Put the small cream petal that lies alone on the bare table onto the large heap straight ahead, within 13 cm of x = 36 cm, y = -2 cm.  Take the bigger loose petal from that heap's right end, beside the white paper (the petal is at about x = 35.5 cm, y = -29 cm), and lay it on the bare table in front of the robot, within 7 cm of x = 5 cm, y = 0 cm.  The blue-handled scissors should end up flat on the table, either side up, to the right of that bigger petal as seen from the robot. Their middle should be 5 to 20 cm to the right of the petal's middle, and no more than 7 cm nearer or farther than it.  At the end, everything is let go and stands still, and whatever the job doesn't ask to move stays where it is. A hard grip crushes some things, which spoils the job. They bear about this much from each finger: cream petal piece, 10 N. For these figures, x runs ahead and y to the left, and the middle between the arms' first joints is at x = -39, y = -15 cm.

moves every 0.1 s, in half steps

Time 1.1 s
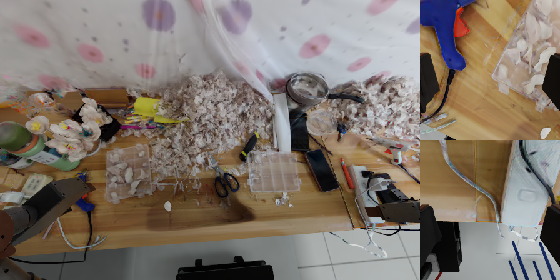C567 R640634249499600499600501509072e680607203 L415632261498596529572481567072e450614193

L512502499500512502471
L518500501502522504471
L532502500502536506491
L544504498502548508500e465522478
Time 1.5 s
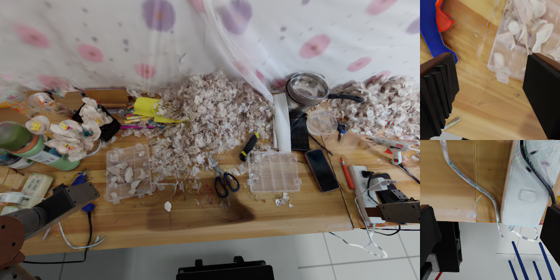C567 R640634249499600499600501509072e680607203 L422633260502596529586483548044e448616190

L552506497502558508500e455524478
L554506495502564510500
L558506495502562510500
L560508495502564510500
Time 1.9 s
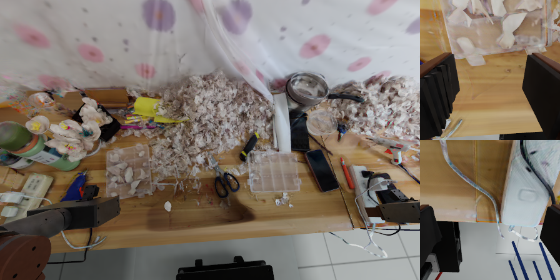C567 R640634249499600499600501509072e680607203 L435636258510596526599489501044e442619186

L560508495502564508500e456510498
L558506497502564508500e450506504
L556508497502564510500
L560506497502564510500
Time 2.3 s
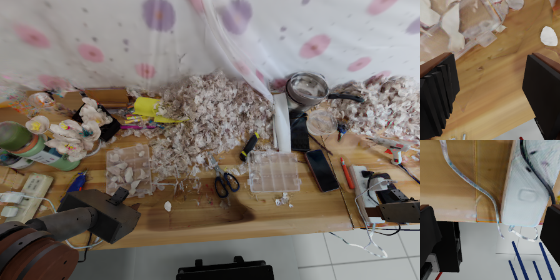C567 R640634249499600499600501509072e680607203 L450638256516597519587495452044e434620187

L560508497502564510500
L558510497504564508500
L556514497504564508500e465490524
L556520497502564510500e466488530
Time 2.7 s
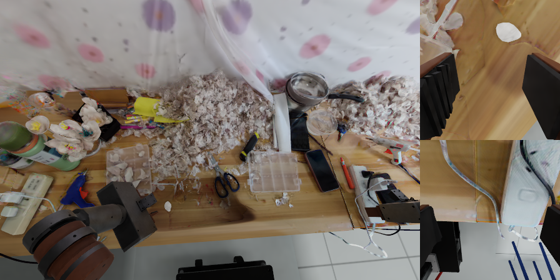C567 R640634249499600499600501509072e680607203 L463642254518598510552499415044e429619190

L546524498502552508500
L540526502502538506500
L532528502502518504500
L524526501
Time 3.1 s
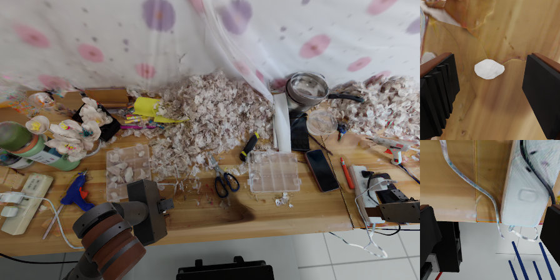C567 R640634249499600499600501509072e680607203 L471647254517598507531501405044e427618193

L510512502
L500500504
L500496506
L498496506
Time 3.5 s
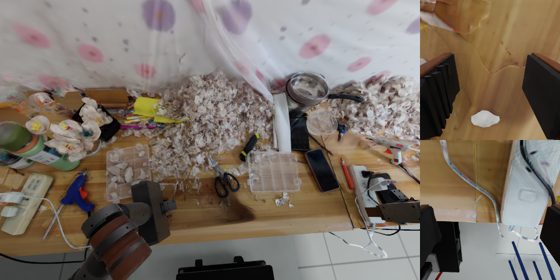C567 R640634249499600499600501509072e680607203 L473649253517598506530501405044e428619192

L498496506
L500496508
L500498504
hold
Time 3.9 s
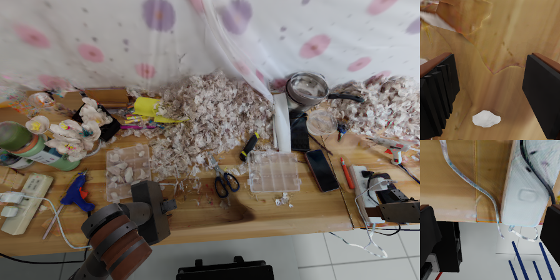C567 R640634249499600499600501509072e680607203 L473649253517598507531501405044e427618192

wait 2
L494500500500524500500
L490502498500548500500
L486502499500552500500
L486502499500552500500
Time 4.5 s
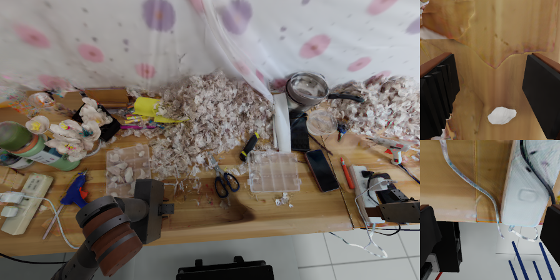C567 R640634249499600499600501509072e680607203 L471649253519598501497502400044e421616196

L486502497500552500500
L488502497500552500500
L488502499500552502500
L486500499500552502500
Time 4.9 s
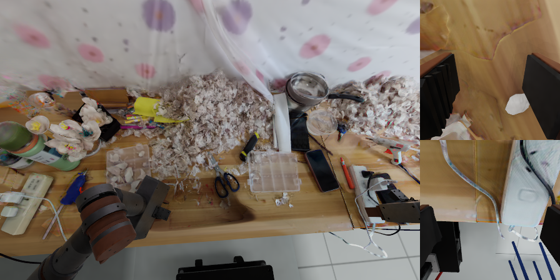C567 R640634249499600499600501509072e680607203 L469650252518598493456501410044e414612202

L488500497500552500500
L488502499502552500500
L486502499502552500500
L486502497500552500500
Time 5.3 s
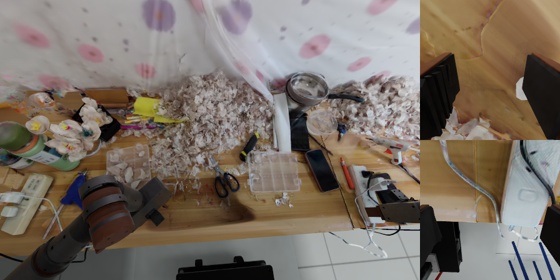C567 R640634249499600499600501509072e680607203 L466650251514598487424503436044e408606207

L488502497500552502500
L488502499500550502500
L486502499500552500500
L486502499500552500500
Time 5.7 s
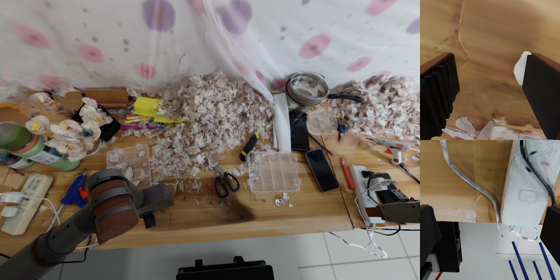C567 R640634249499600499600501509072e680607203 L464651251508598482404503472044e405601212

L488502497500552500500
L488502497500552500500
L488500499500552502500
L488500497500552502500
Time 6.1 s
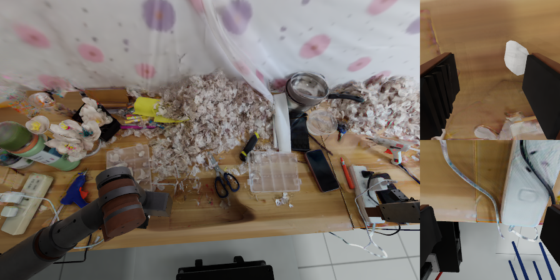C567 R640634249499600499600501509072e680607203 L462651250500598481401503513044e404597216

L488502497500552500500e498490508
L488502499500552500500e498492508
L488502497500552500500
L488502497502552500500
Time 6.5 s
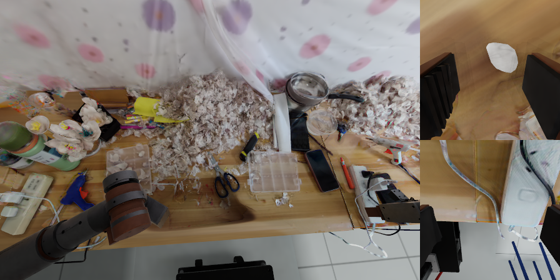C567 R640634249499600499600501509072e680607203 L459652250493598481412503547044e403595218

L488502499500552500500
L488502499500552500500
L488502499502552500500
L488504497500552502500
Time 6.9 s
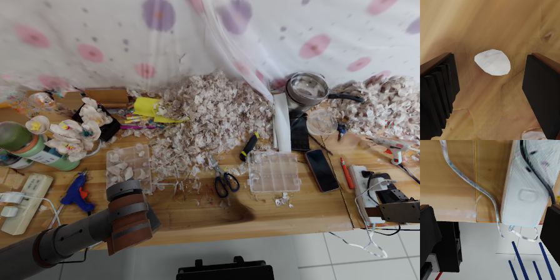C567 R640634249499600499600501509072e680607203 L457653249487598487443504582044e400590220

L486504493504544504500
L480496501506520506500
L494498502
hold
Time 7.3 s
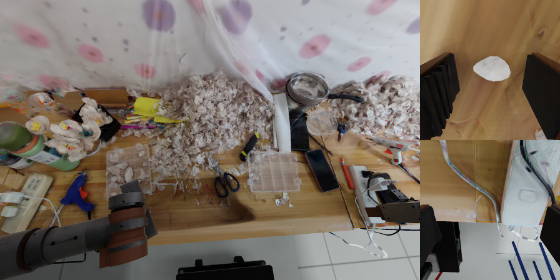C567 R640634249499600499600501509072e680607203 L455653249484598491455501589044e396578227

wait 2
L504512502502496500500
L508522504502490500500
L506520500500494500500e513544479
L502514500e509546476
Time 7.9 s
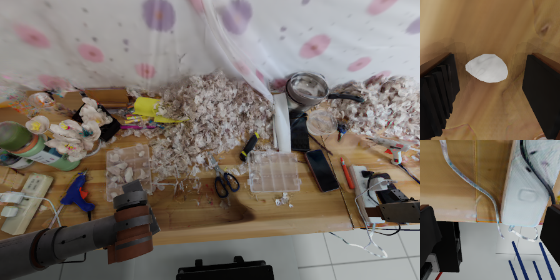C567 R640634249499600499600501509072e680607203 L456656250483598492451499587044e397582225

L504510496
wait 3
L502502500
hold
L500502498
L502504498
L502506500
L500506500
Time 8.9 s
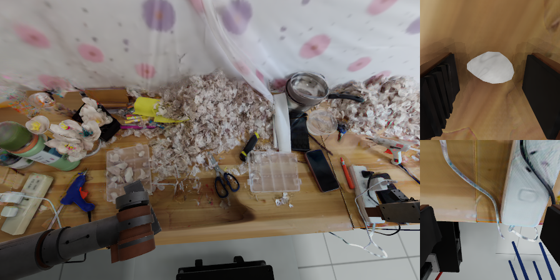C567 R640634249499600499600501509072e680607203 L456657249484598491451500587044e398584224

L500504500
L500504500
L500504500
L500504500
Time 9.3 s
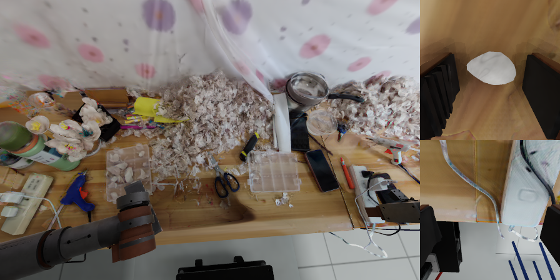C567 R640634249499600499600501509072e680607203 L457658249484598491451500587044e398584224

L500504500
L500504500
L500504500
L500500500
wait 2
L500498498
L500496498
hold
L498500500500500500489
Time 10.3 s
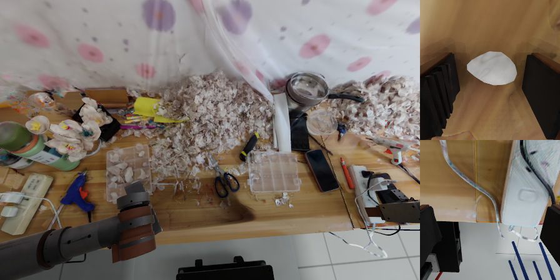C567 R640634249499600499600501509072e680607203 L457658249484598491451500587043e398584224

L500502500500500500489
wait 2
L498500500
L500498500
L500496500
L500496500
L500488500
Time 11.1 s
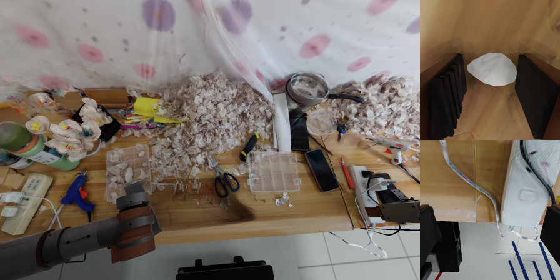C567 R640634249499600499600501509072e680607203 L456658249484598491451500587034e398584224

L500478500
L500460508e504504498
L499446514e504498502
L504468508
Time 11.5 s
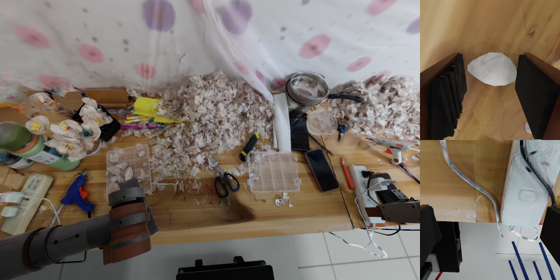C567 R640634249499600499600501509072e680607203 L456650250483598491451500587034e398582225

L502492502
hold
hold
L504492510502482500500
L509484520502464500500
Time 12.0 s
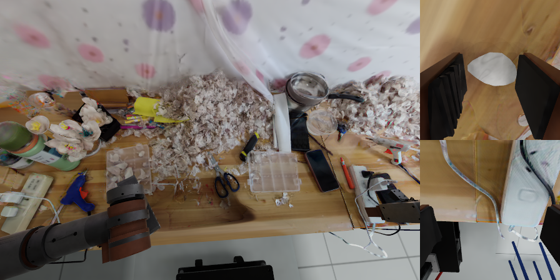C567 R640634249499600499600501509072e680607203 L457648252484598490443499582034e399583225

L518474533504442498500e532522498
L524466545506422498500e542526496
L530468546506418496500
L530470548506418494500
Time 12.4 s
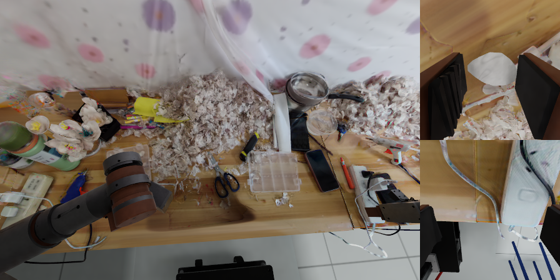C567 R640634249499600499600501509072e680607203 L461642260491599488410497543034e406585225

L530474551506416494500
L529478553506414494500
L531482554506414492500
L531484554506414490500e540520494
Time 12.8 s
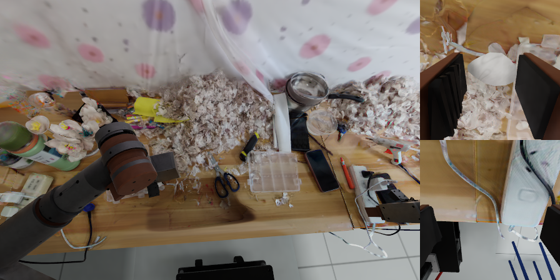C567 R640634249499600499600501509072e680607203 L468637273504600492405501468034e414587226

L531490554507414488500e543524490
L535494554507412488500
L533496554507414488500
L533498554507416486500
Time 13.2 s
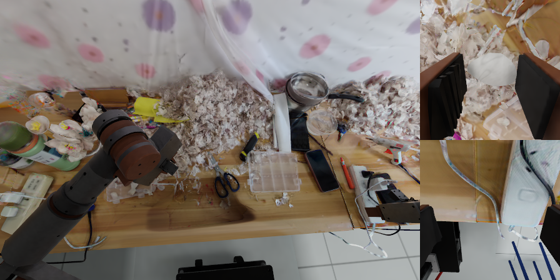C567 R640634249499600499600501509072e680607203 L475635286514599504448511415034e423591224

L532500552507416486500
L532500552507418486500
L531500554507418484500
L533500554507418482500
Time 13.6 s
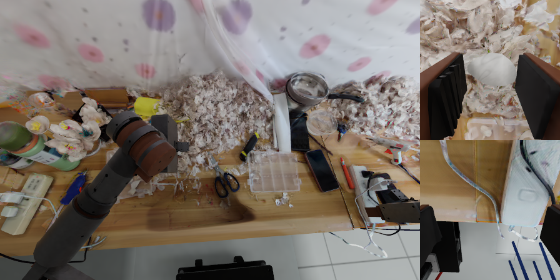C567 R640634249499600499600501509072e680607203 L481635299517596521513519403033e433594221

L531504554505430484500
L532506552503440486500
L527512553505442488500
L525518553505444486500
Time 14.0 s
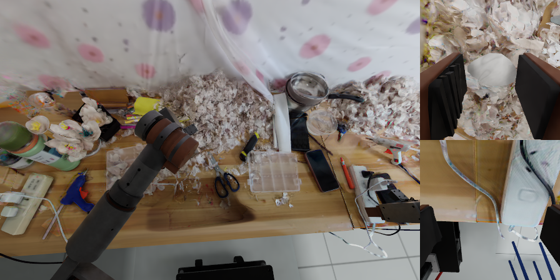C567 R640634249499600499600501509072e680607203 L487638311514594532560518422033e443592221

L518524543502466492500
L510528535500486498500
L503526524500494498500e489480517
L499522516e481486515
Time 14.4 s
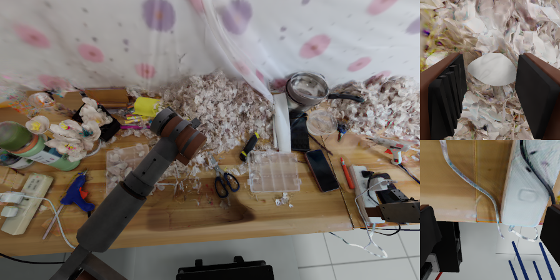C567 R640634249499600499600501509072e680607203 L490644317513593534569516430033e446588223

L495516512
L498510506
L500504502
hold
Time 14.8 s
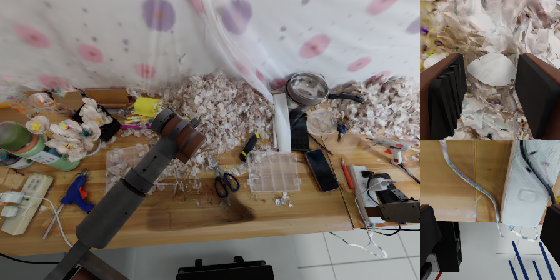C567 R640634249499600499600501509072e680607203 L489646319513593535569516430033e445587224

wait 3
L500502500
hold
L500504500
L500504500
L500504500e486496505
L500504500e484496507
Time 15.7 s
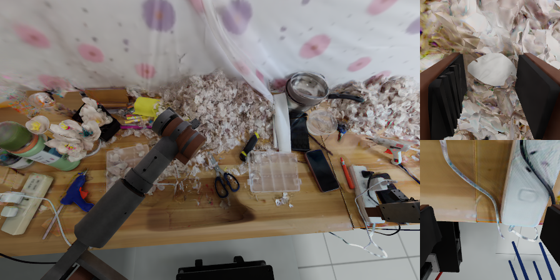C567 R640634249499600499600501509072e680607203 L490647318513593534569516430033e444587225

L496504502
L498504502
L500504500
L500504500
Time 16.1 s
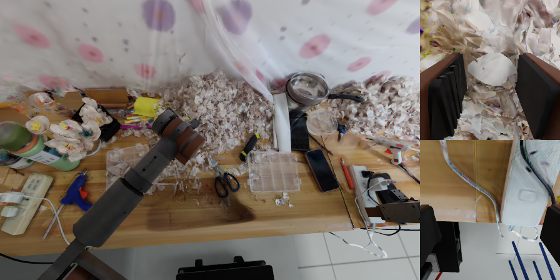C567 R640634249499600499600501509072e680607203 L489647319513593535569516430033e443586225

L500506500
L500506500e486496505
L498504500e484496507
L496504500
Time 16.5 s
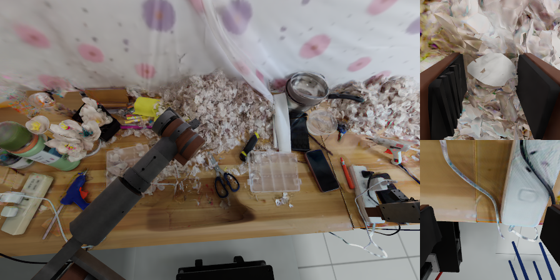C567 R640634249499600499600501509072e680607203 L490648319513593535569517430033e442586226

L500500500
L500500500
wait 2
L500500500500500500510
L500500500500500500510
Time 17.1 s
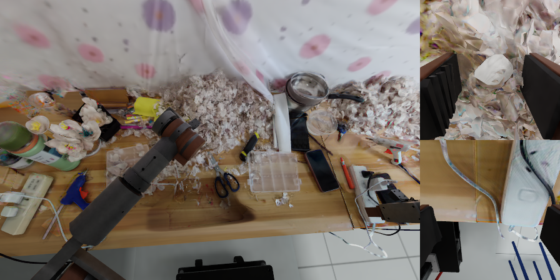C567 R640634249499600499600501509072e680607203 L490647319513593535569517430042e442586226

L500492500
L500486500
L498468496
L496452492
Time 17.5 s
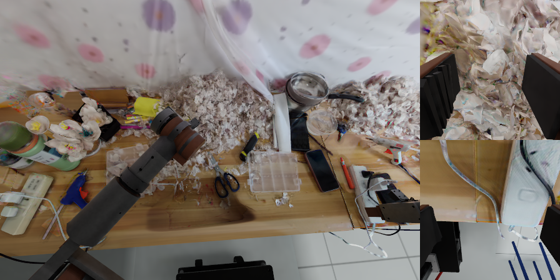C567 R640634249499600499600501509072e680607203 L489643318513593534569517430043e441586226

L498470498e486494507
L500494502e490494506
hold
hold
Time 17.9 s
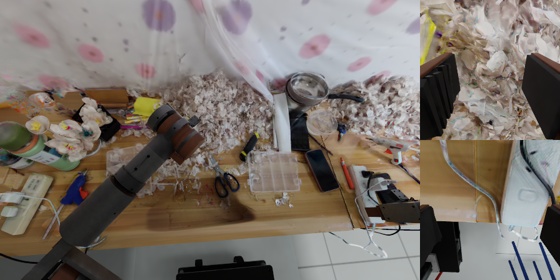C567 R640634249499600499600501509072e680607203 L489641318513593535569517430043e440585227

hold
R500478500 L494484490498494500500
R500456500 L487468481496486498500
R500426504e518454549 L473454469496478496500
R498404504e523434563 L460446456494472496500
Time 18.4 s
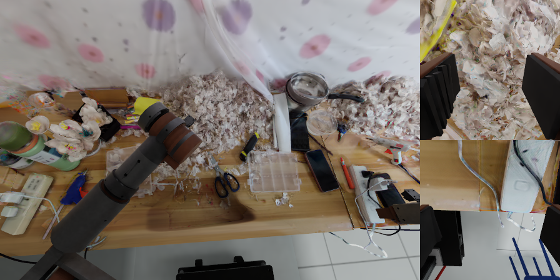C567 R640623249499600497600501508072e681601211 L485633312510594533578513439043e437588226

R487394523514496501500 L443458447492466496500
R470390541524494503500 L425466440492462496500
R445436565528494503471e495440556 L417480440492462496500
R425478592532494504471e482462539 L415488442492464496500
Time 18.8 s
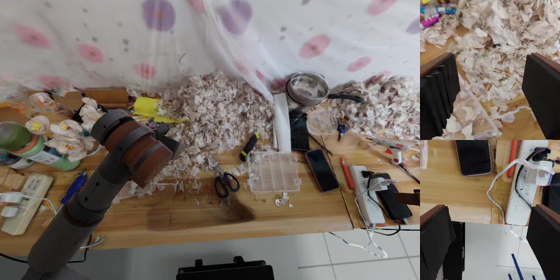C567 R630606260496599515599502512049e680589224 L468626299503596528593507464043e431595221

R419500592530494501491 L413492440490462494500
R417508592530494501500 L411492440490462494500
R416510590528494503500e461498518 L411492442492462496500
R416510590528494503500e461500516 L411492442490462496500
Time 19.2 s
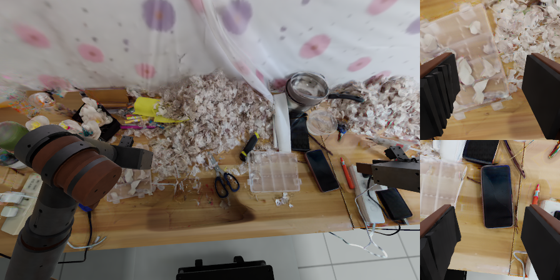C567 R612608281493593537599500517044e672588228 L448624285499598522600502492043e425601215

R417512592528494503500 L424492448492468496500
R416516590528492503500 L436494457494472496500
R418528586522494501500 L453496470496480498500
R420540582516496501500 L469496480498486498500
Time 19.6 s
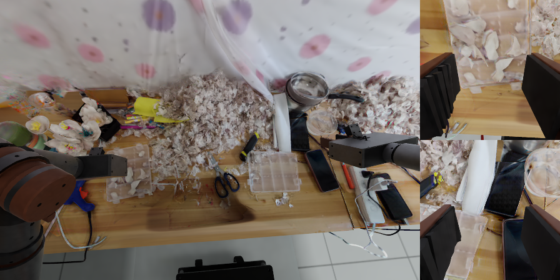C567 R594613302490583554598499521044e660591230 L436623277498598517599500511043e422604211

R422550580508498500500 L486498491498494498500
R424560578
R422560578
R424560576
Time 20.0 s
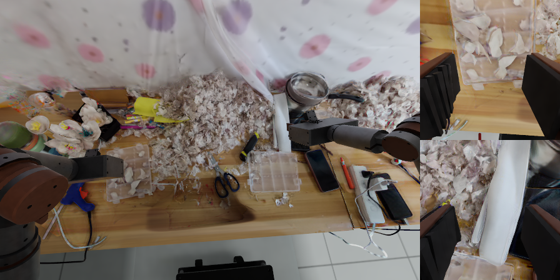C567 R578626320489582556598498521044e642591232 L435623276498599517599500513043e421604211

R424562574
R426566573
R439564559 Le484498501
R452560544 Le482498501
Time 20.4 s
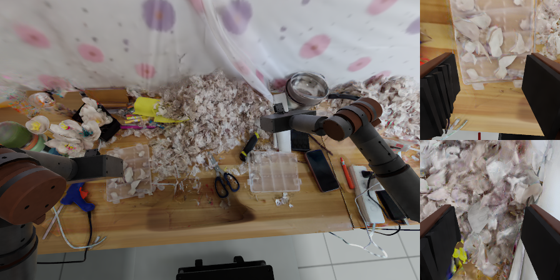C567 R565641335489582556598498521044e623585235 L434623276498599516599500513043e420604211

R464544530
R477530517
R488512509
hold
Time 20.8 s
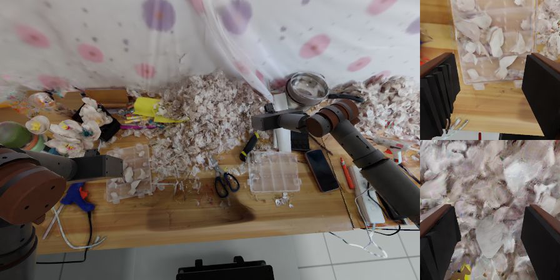C567 R561646339489582556598498521044e615579236 L434623276498599516599500513043e419604211

hold
hold
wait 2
R502510504504508502500
R502520508508516502500
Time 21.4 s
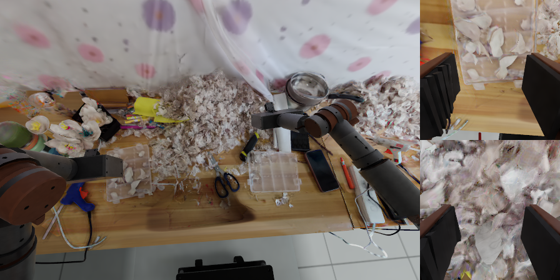C567 R561647340491580559599499517044e614579235 L434623276498599516599500513043e419604211

R500524506506514500500
R498522502504510500500
R500516498
R498510500
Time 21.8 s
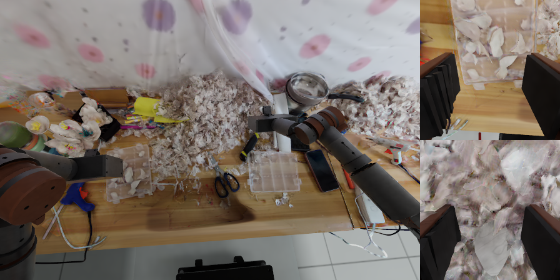C567 R561651340495579561599499511044e611579234 L434623276498599516599500513043e419604211

R500506500
hold
hold
hold
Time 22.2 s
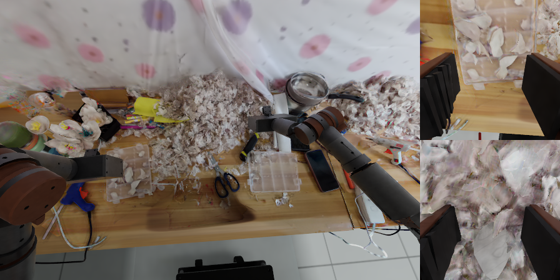C567 R561651340495579561599499511044e610579234 L434623276498599516599500513043e419604211

hold
R500502500
R502502498
hold
R500504500500500500492
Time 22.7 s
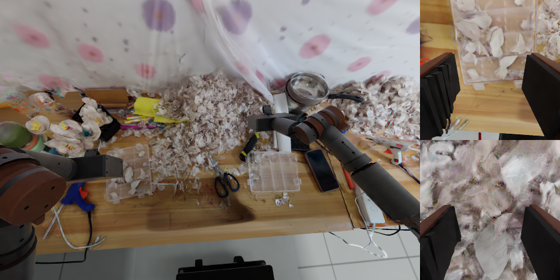C567 R560650341494578562599499511044e611579234 L434623276498599516599500513043e419604211

R502504500500500500492
R502504498
R500504500
R500504500
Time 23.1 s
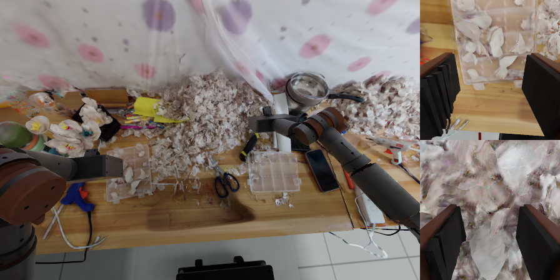C567 R561652340495579561599498511037e611579234 L434623276498599516599500513043e419604211

R500504500
hold
R500504500
R500504500
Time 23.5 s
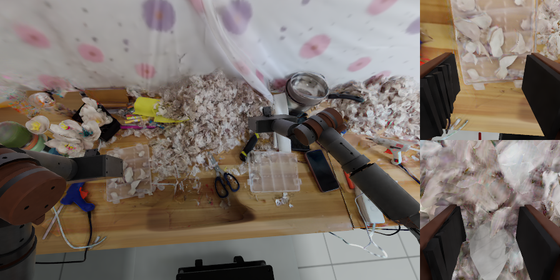C567 R561653341495579562599499511036e610579234 L434623276498599516599500513043e419604211

R500504500
R500504500
R500504500
R502506500
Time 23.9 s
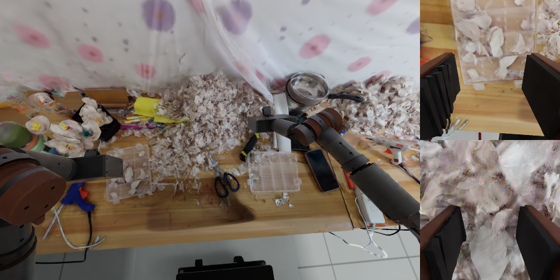C567 R561653341494578562599499511036e610578234 L434623276498599516599500513043e419604211

R500504500
R500500500
hold
hold
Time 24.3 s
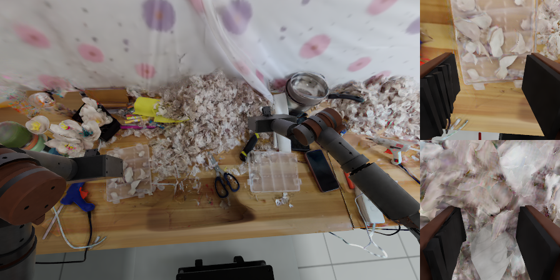C567 R561653341494578562599498511036e610578234 L434623276498599516599500513043e419604211

hold
R500500500500500500491
R500500500500500500491
hold
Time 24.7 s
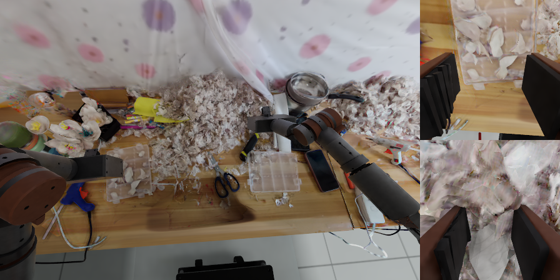C567 R560653341494578562599499511030e610578234 L434623276498599516599500513043e419604211

hold
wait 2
R500498500
R500496500
R500486500
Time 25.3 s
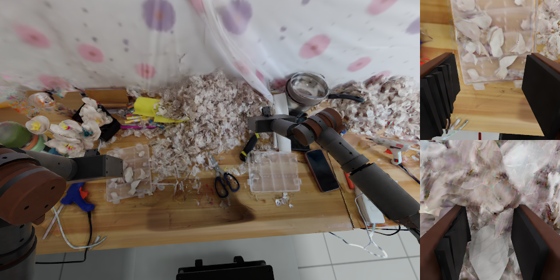C567 R560653341494578562599499511029e610578234 L434623276498599516599500513043e419604211

R500478500
R498460496
R496446490
R496468494
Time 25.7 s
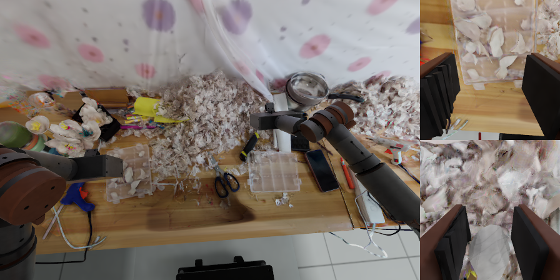C567 R560644339495578562599498511029e614581234 L434623276498599516599500513043e419604211

R498494500
hold
hold
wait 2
R487486483500498500500
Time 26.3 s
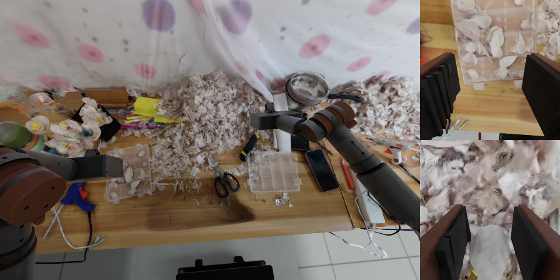C567 R560644339495578562599498511029e614581234 L434623276498599516599500513043e419604211

R472472465500496500500
R451468442500492500500
R434466421500488500500
R428476410502488500500
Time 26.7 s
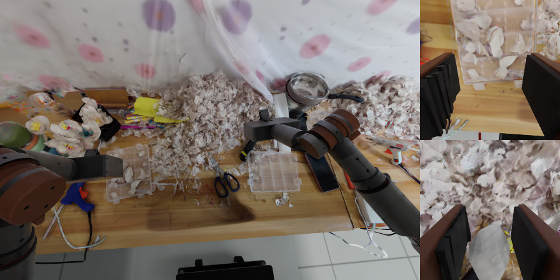C567 R549636324491579561599498517029e615587230 L434623276498599516599500513043e419604211

R426490408502488500500
R424500406500488500500
R426504408500488502500
R424508408500488500500
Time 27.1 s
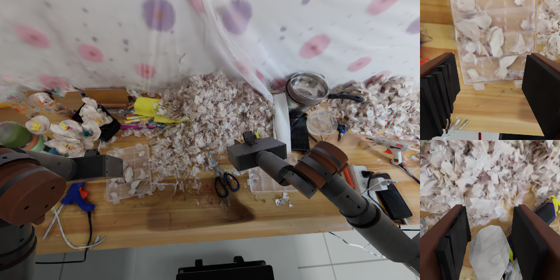C567 R533636304485578560597498526029e611593224 L434623276498599516599500513043e419604211

R424510406500488500500
R422506406500488500500
R424508406498488500500
R424508406498488502500
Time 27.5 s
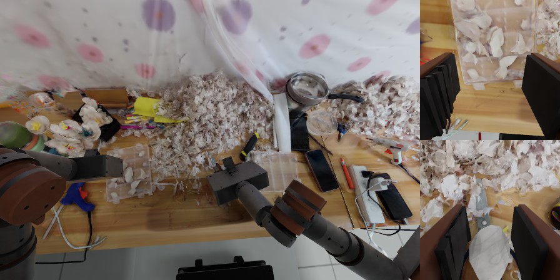C567 R516638284480579558594499534029e603596216 L434623276498599516599500513043e419604211

R424508408500490500500
R424520408500488500500
R428532408500488500500
R442546425500490500500e473500475
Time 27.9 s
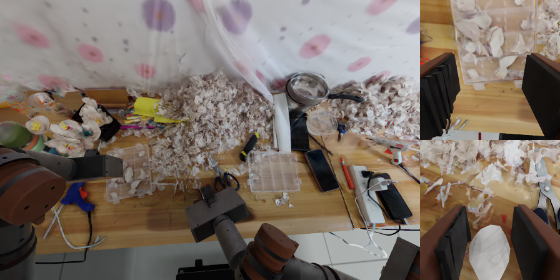C567 R503642267476578557591498541029e595598208 L434623276498599516599500513043e419604211

R451552440500490500500e481498483
R470548460500492498500
R479544471
R487532481500498500500
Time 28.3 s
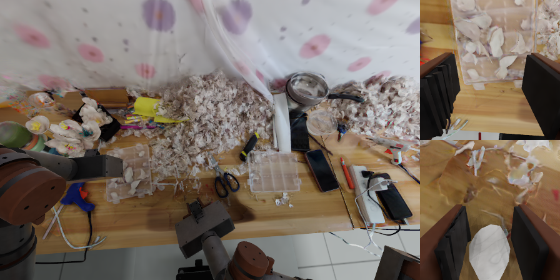C567 R495653257473578556589498546029e591598204 L434623276498599516599500513043e419604211

R493520488
R496508496e502496508
Re504494510
hold
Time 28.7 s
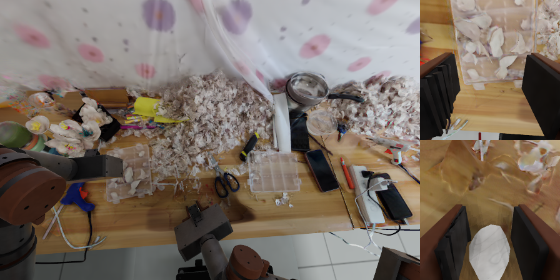C567 R494656255473579555589498546029e591598204 L434623276498599516599500513043e419604211

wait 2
R500502500
R500502500
R500504500
R500504500
R500504500
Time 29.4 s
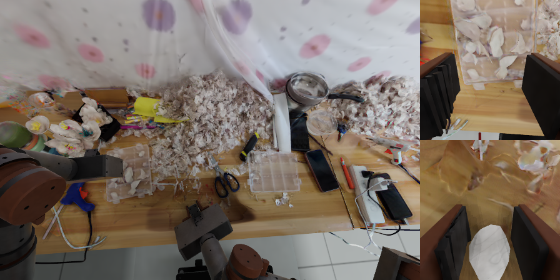C567 R494656255473579555589498546029e591598204 L434623276498599516599500513043e419604211

R500500500
hold
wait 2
R500500500500500500509
R500500500500500500509
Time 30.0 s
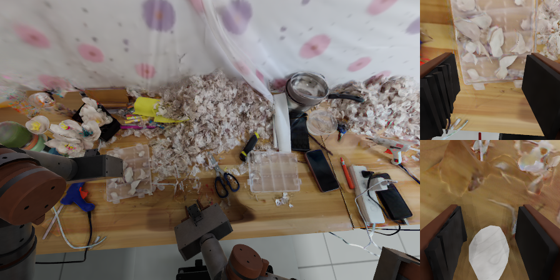C567 R494656255473579555589498546037e591598204 L434623276498599516599500513043e419604211

R500492500
R500484500
R500470502
R502458504e505484524
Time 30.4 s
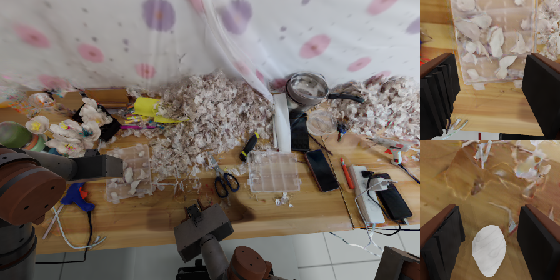C567 R494653255473579555589498546038e591597205 L434623276498599516599500513043e419604211

R502474504e505486520
R500492504
hold
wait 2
R518490509492500496500
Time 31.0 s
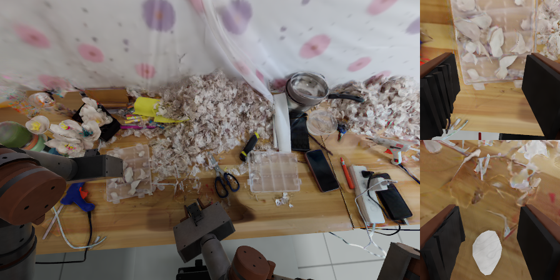C567 R494649256472578556589498546038e591595207 L434623276498599516599500513043e419604211

R533480518484500491500
R554478537475502487500
R576482548467502484500
R581490554465502484500
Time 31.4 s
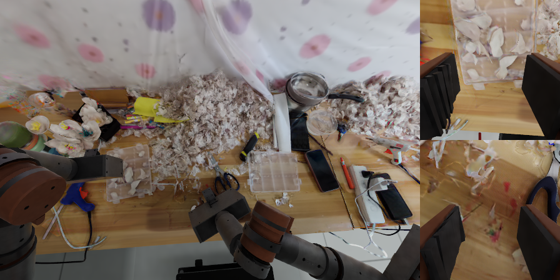C567 R508646263483592535588498547038e595590217 L434623276498599516599500513043e419604211

R583500554465502482500e513448555
R570512545473502485500e512458543
R556520539483502489500
R533524522492502496500
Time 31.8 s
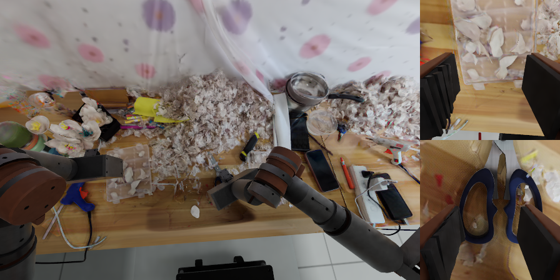C567 R522649272493598519589498546038e597582224 L434623276498599516599500513043e419604211

R515524511
R508514504
R502504500
hold
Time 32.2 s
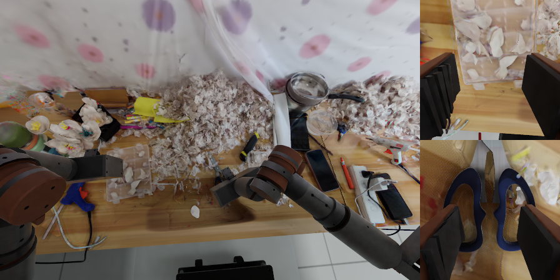C567 R524651273493598519589498545038e598583225 L434623276498599516599500513043e419604211

hold
R500506502
R498512504500496500500
R498514502
R500514500
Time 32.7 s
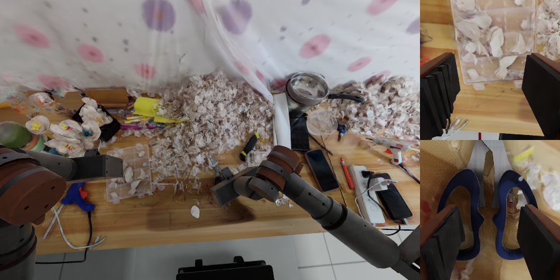C567 R524653274493598519588498547038e598583224 L434623276498599516599500513043e419604211

R500510498
R500508498
R500506500
R500506500
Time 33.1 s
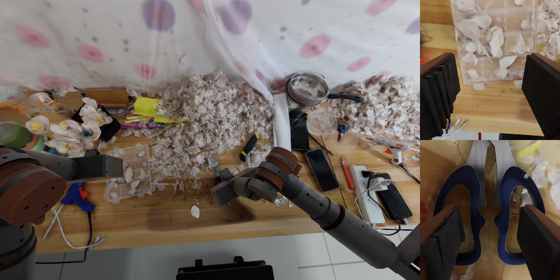C567 R523655273493598518588498547038e598584224 L434623276498599516599500513043e419604211

R500506500
R500506500e504492506
R500506500e504492508
R500508498
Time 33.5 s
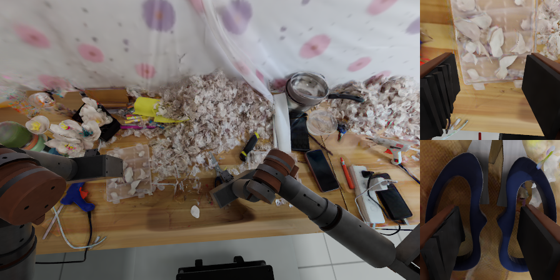C567 R524658272493598517588498547038e598583224 L434623276498599516599500513043e419604211

hold
hold
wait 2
R500500500500500500495
R500500500500500500495
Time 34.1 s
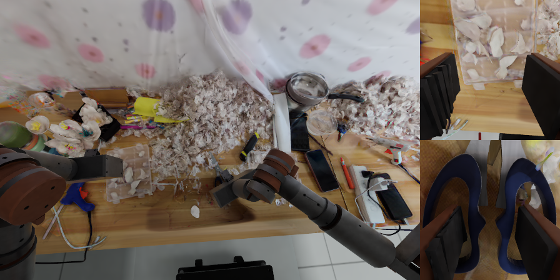C567 R524658273493598518588498547035e598583224 L434623276498599516599500513043e419604211

R500500500500500500490
R500500500500500500490
R500500500500500500490
R500500500500500500495
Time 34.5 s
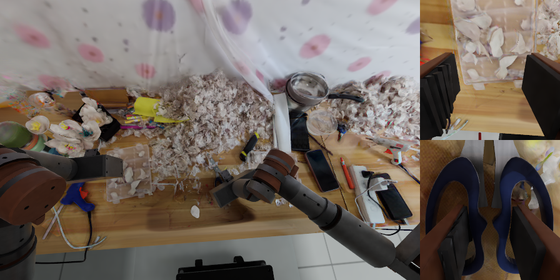C567 R524658273493598518588498547027e598583224 L434623276498599516599500513043e419604211

R500500500500500500495
R500488500500500500495
R500476500500500500505
R502460490
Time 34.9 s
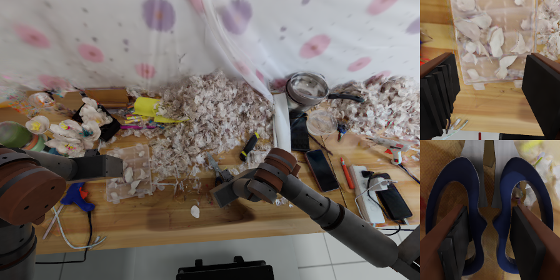C567 R524656272493598518588498547027e598583225 L434623276498599516599500513043e419604211

R503448480500502500500
R506462450500506502500
R514482423500510502500
R514504413500510500500
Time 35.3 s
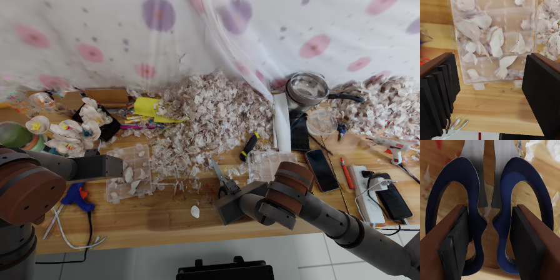C567 R526646260493598518591499541027e603588224 L434623276498599516599500513043e419604211

R514516415500510500500
R511534444
R505548474
R503538488
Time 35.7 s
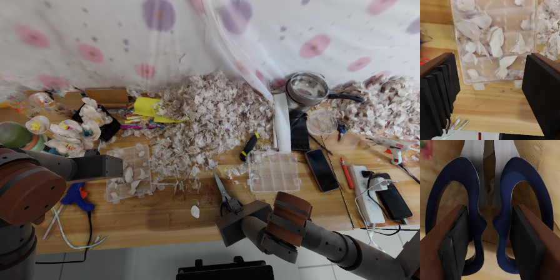C567 R527653250494598518592499539027e606595220 L434623276498599516599500513043e419604211

R502524496
R500510500
hold
hold
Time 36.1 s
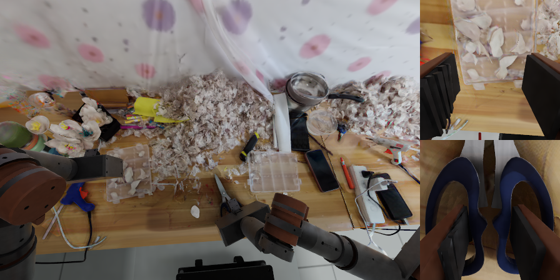C567 R527656250494598518592499538027e607596219 L434623276498599516599500513043e419604211

hold
R500502500500500500490
R500504500
R500504500
R500504500
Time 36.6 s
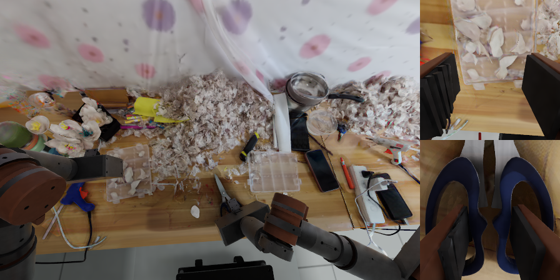C567 R527656250494598518592499538027e607596219 L434623276498599516599500513043e419604211

R500504500
R500504500
R500504500
R500504500
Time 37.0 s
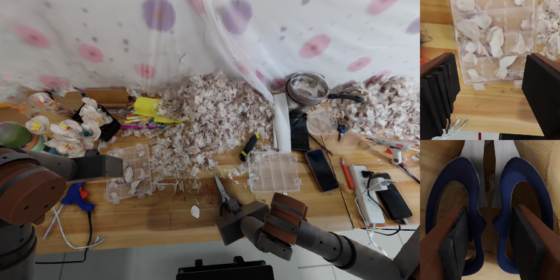C567 R527657250494598518592499538027e607596219 L434623276498599516599500513043e419604211

R500504500
R500504500e504492508
R500504500e504492510
R500500500
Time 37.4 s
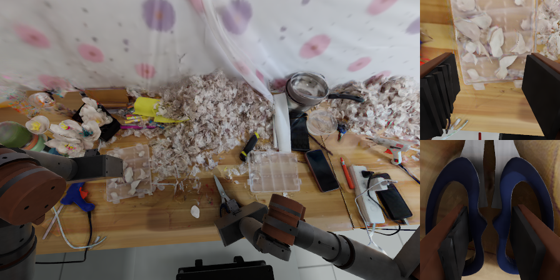C567 R527658249494598518592499539027e607595220 L434623276498599516599500513043e419604211

R500500500
hold
hold
R500500500500500500514
R500500500500500500509
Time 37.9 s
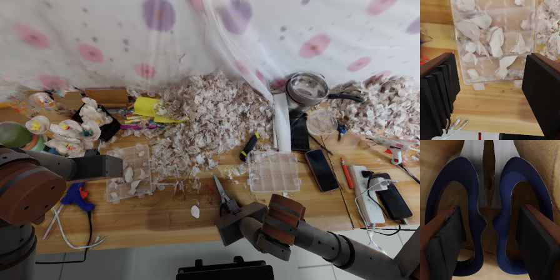C567 R527658249494598518592499539037e607595220 L434623276498599516599500513043e419604211

hold
hold
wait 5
R500488500
R500478500
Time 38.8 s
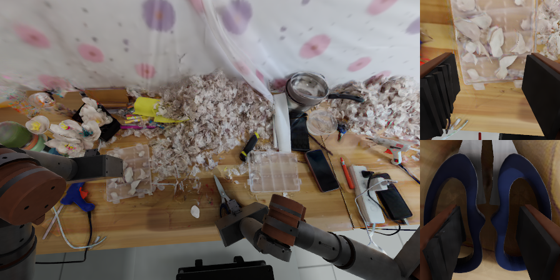C567 R528657249494598518592498539037e607595220 L434623276498599516599500513043e419604211

R500458500
R500440500
R520424503
R542414506
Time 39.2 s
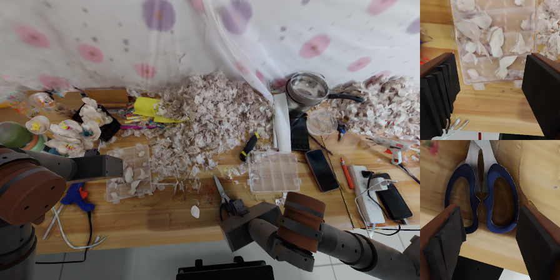C567 R531643249494598518592498539037e610592224 L434623276498599516599500513043e419604211

R570434509
R592454508
R588470508
R576478508
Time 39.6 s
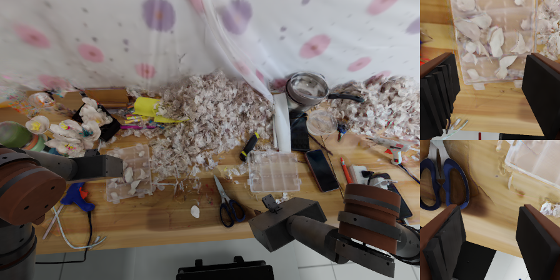C567 R548632251494598519592498539037e623591230 L434623276498599516599500513043e419604211

R554484505
R536490504
R518496501
R504498502
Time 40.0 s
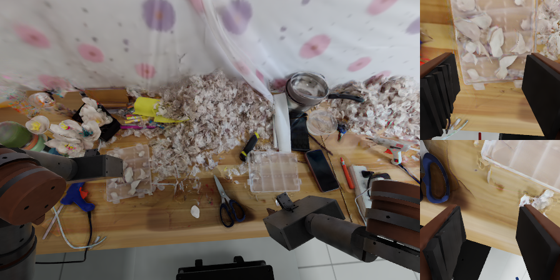C567 R555631251494598519592498538037e629591231 L434623276498599516599500513043e419604211

hold
hold
hold
hold
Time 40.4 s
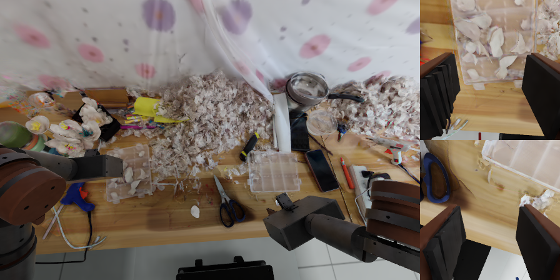C567 R555631251494598519592498538037e629591231 L434623276498599516599500513043e419604211

hold
hold
hold
hold
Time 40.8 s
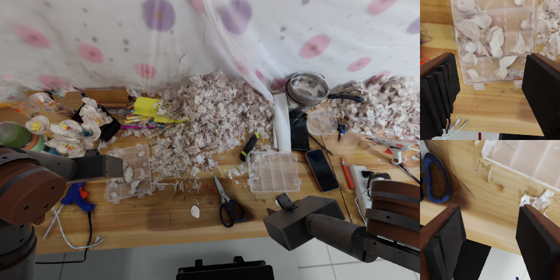C567 R555631251494598519592498538037e629591231 L434623276498599516599500513043e419604211

hold
hold
hold
hold
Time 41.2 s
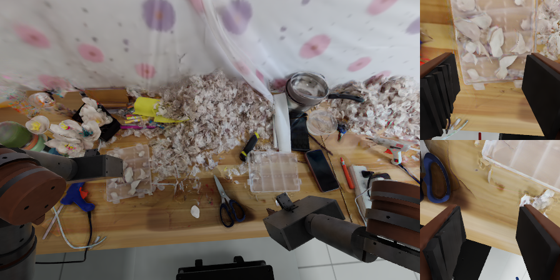C567 R555631251494598519592498538037e629591231 L434623276498599516599500513043e419604211

done
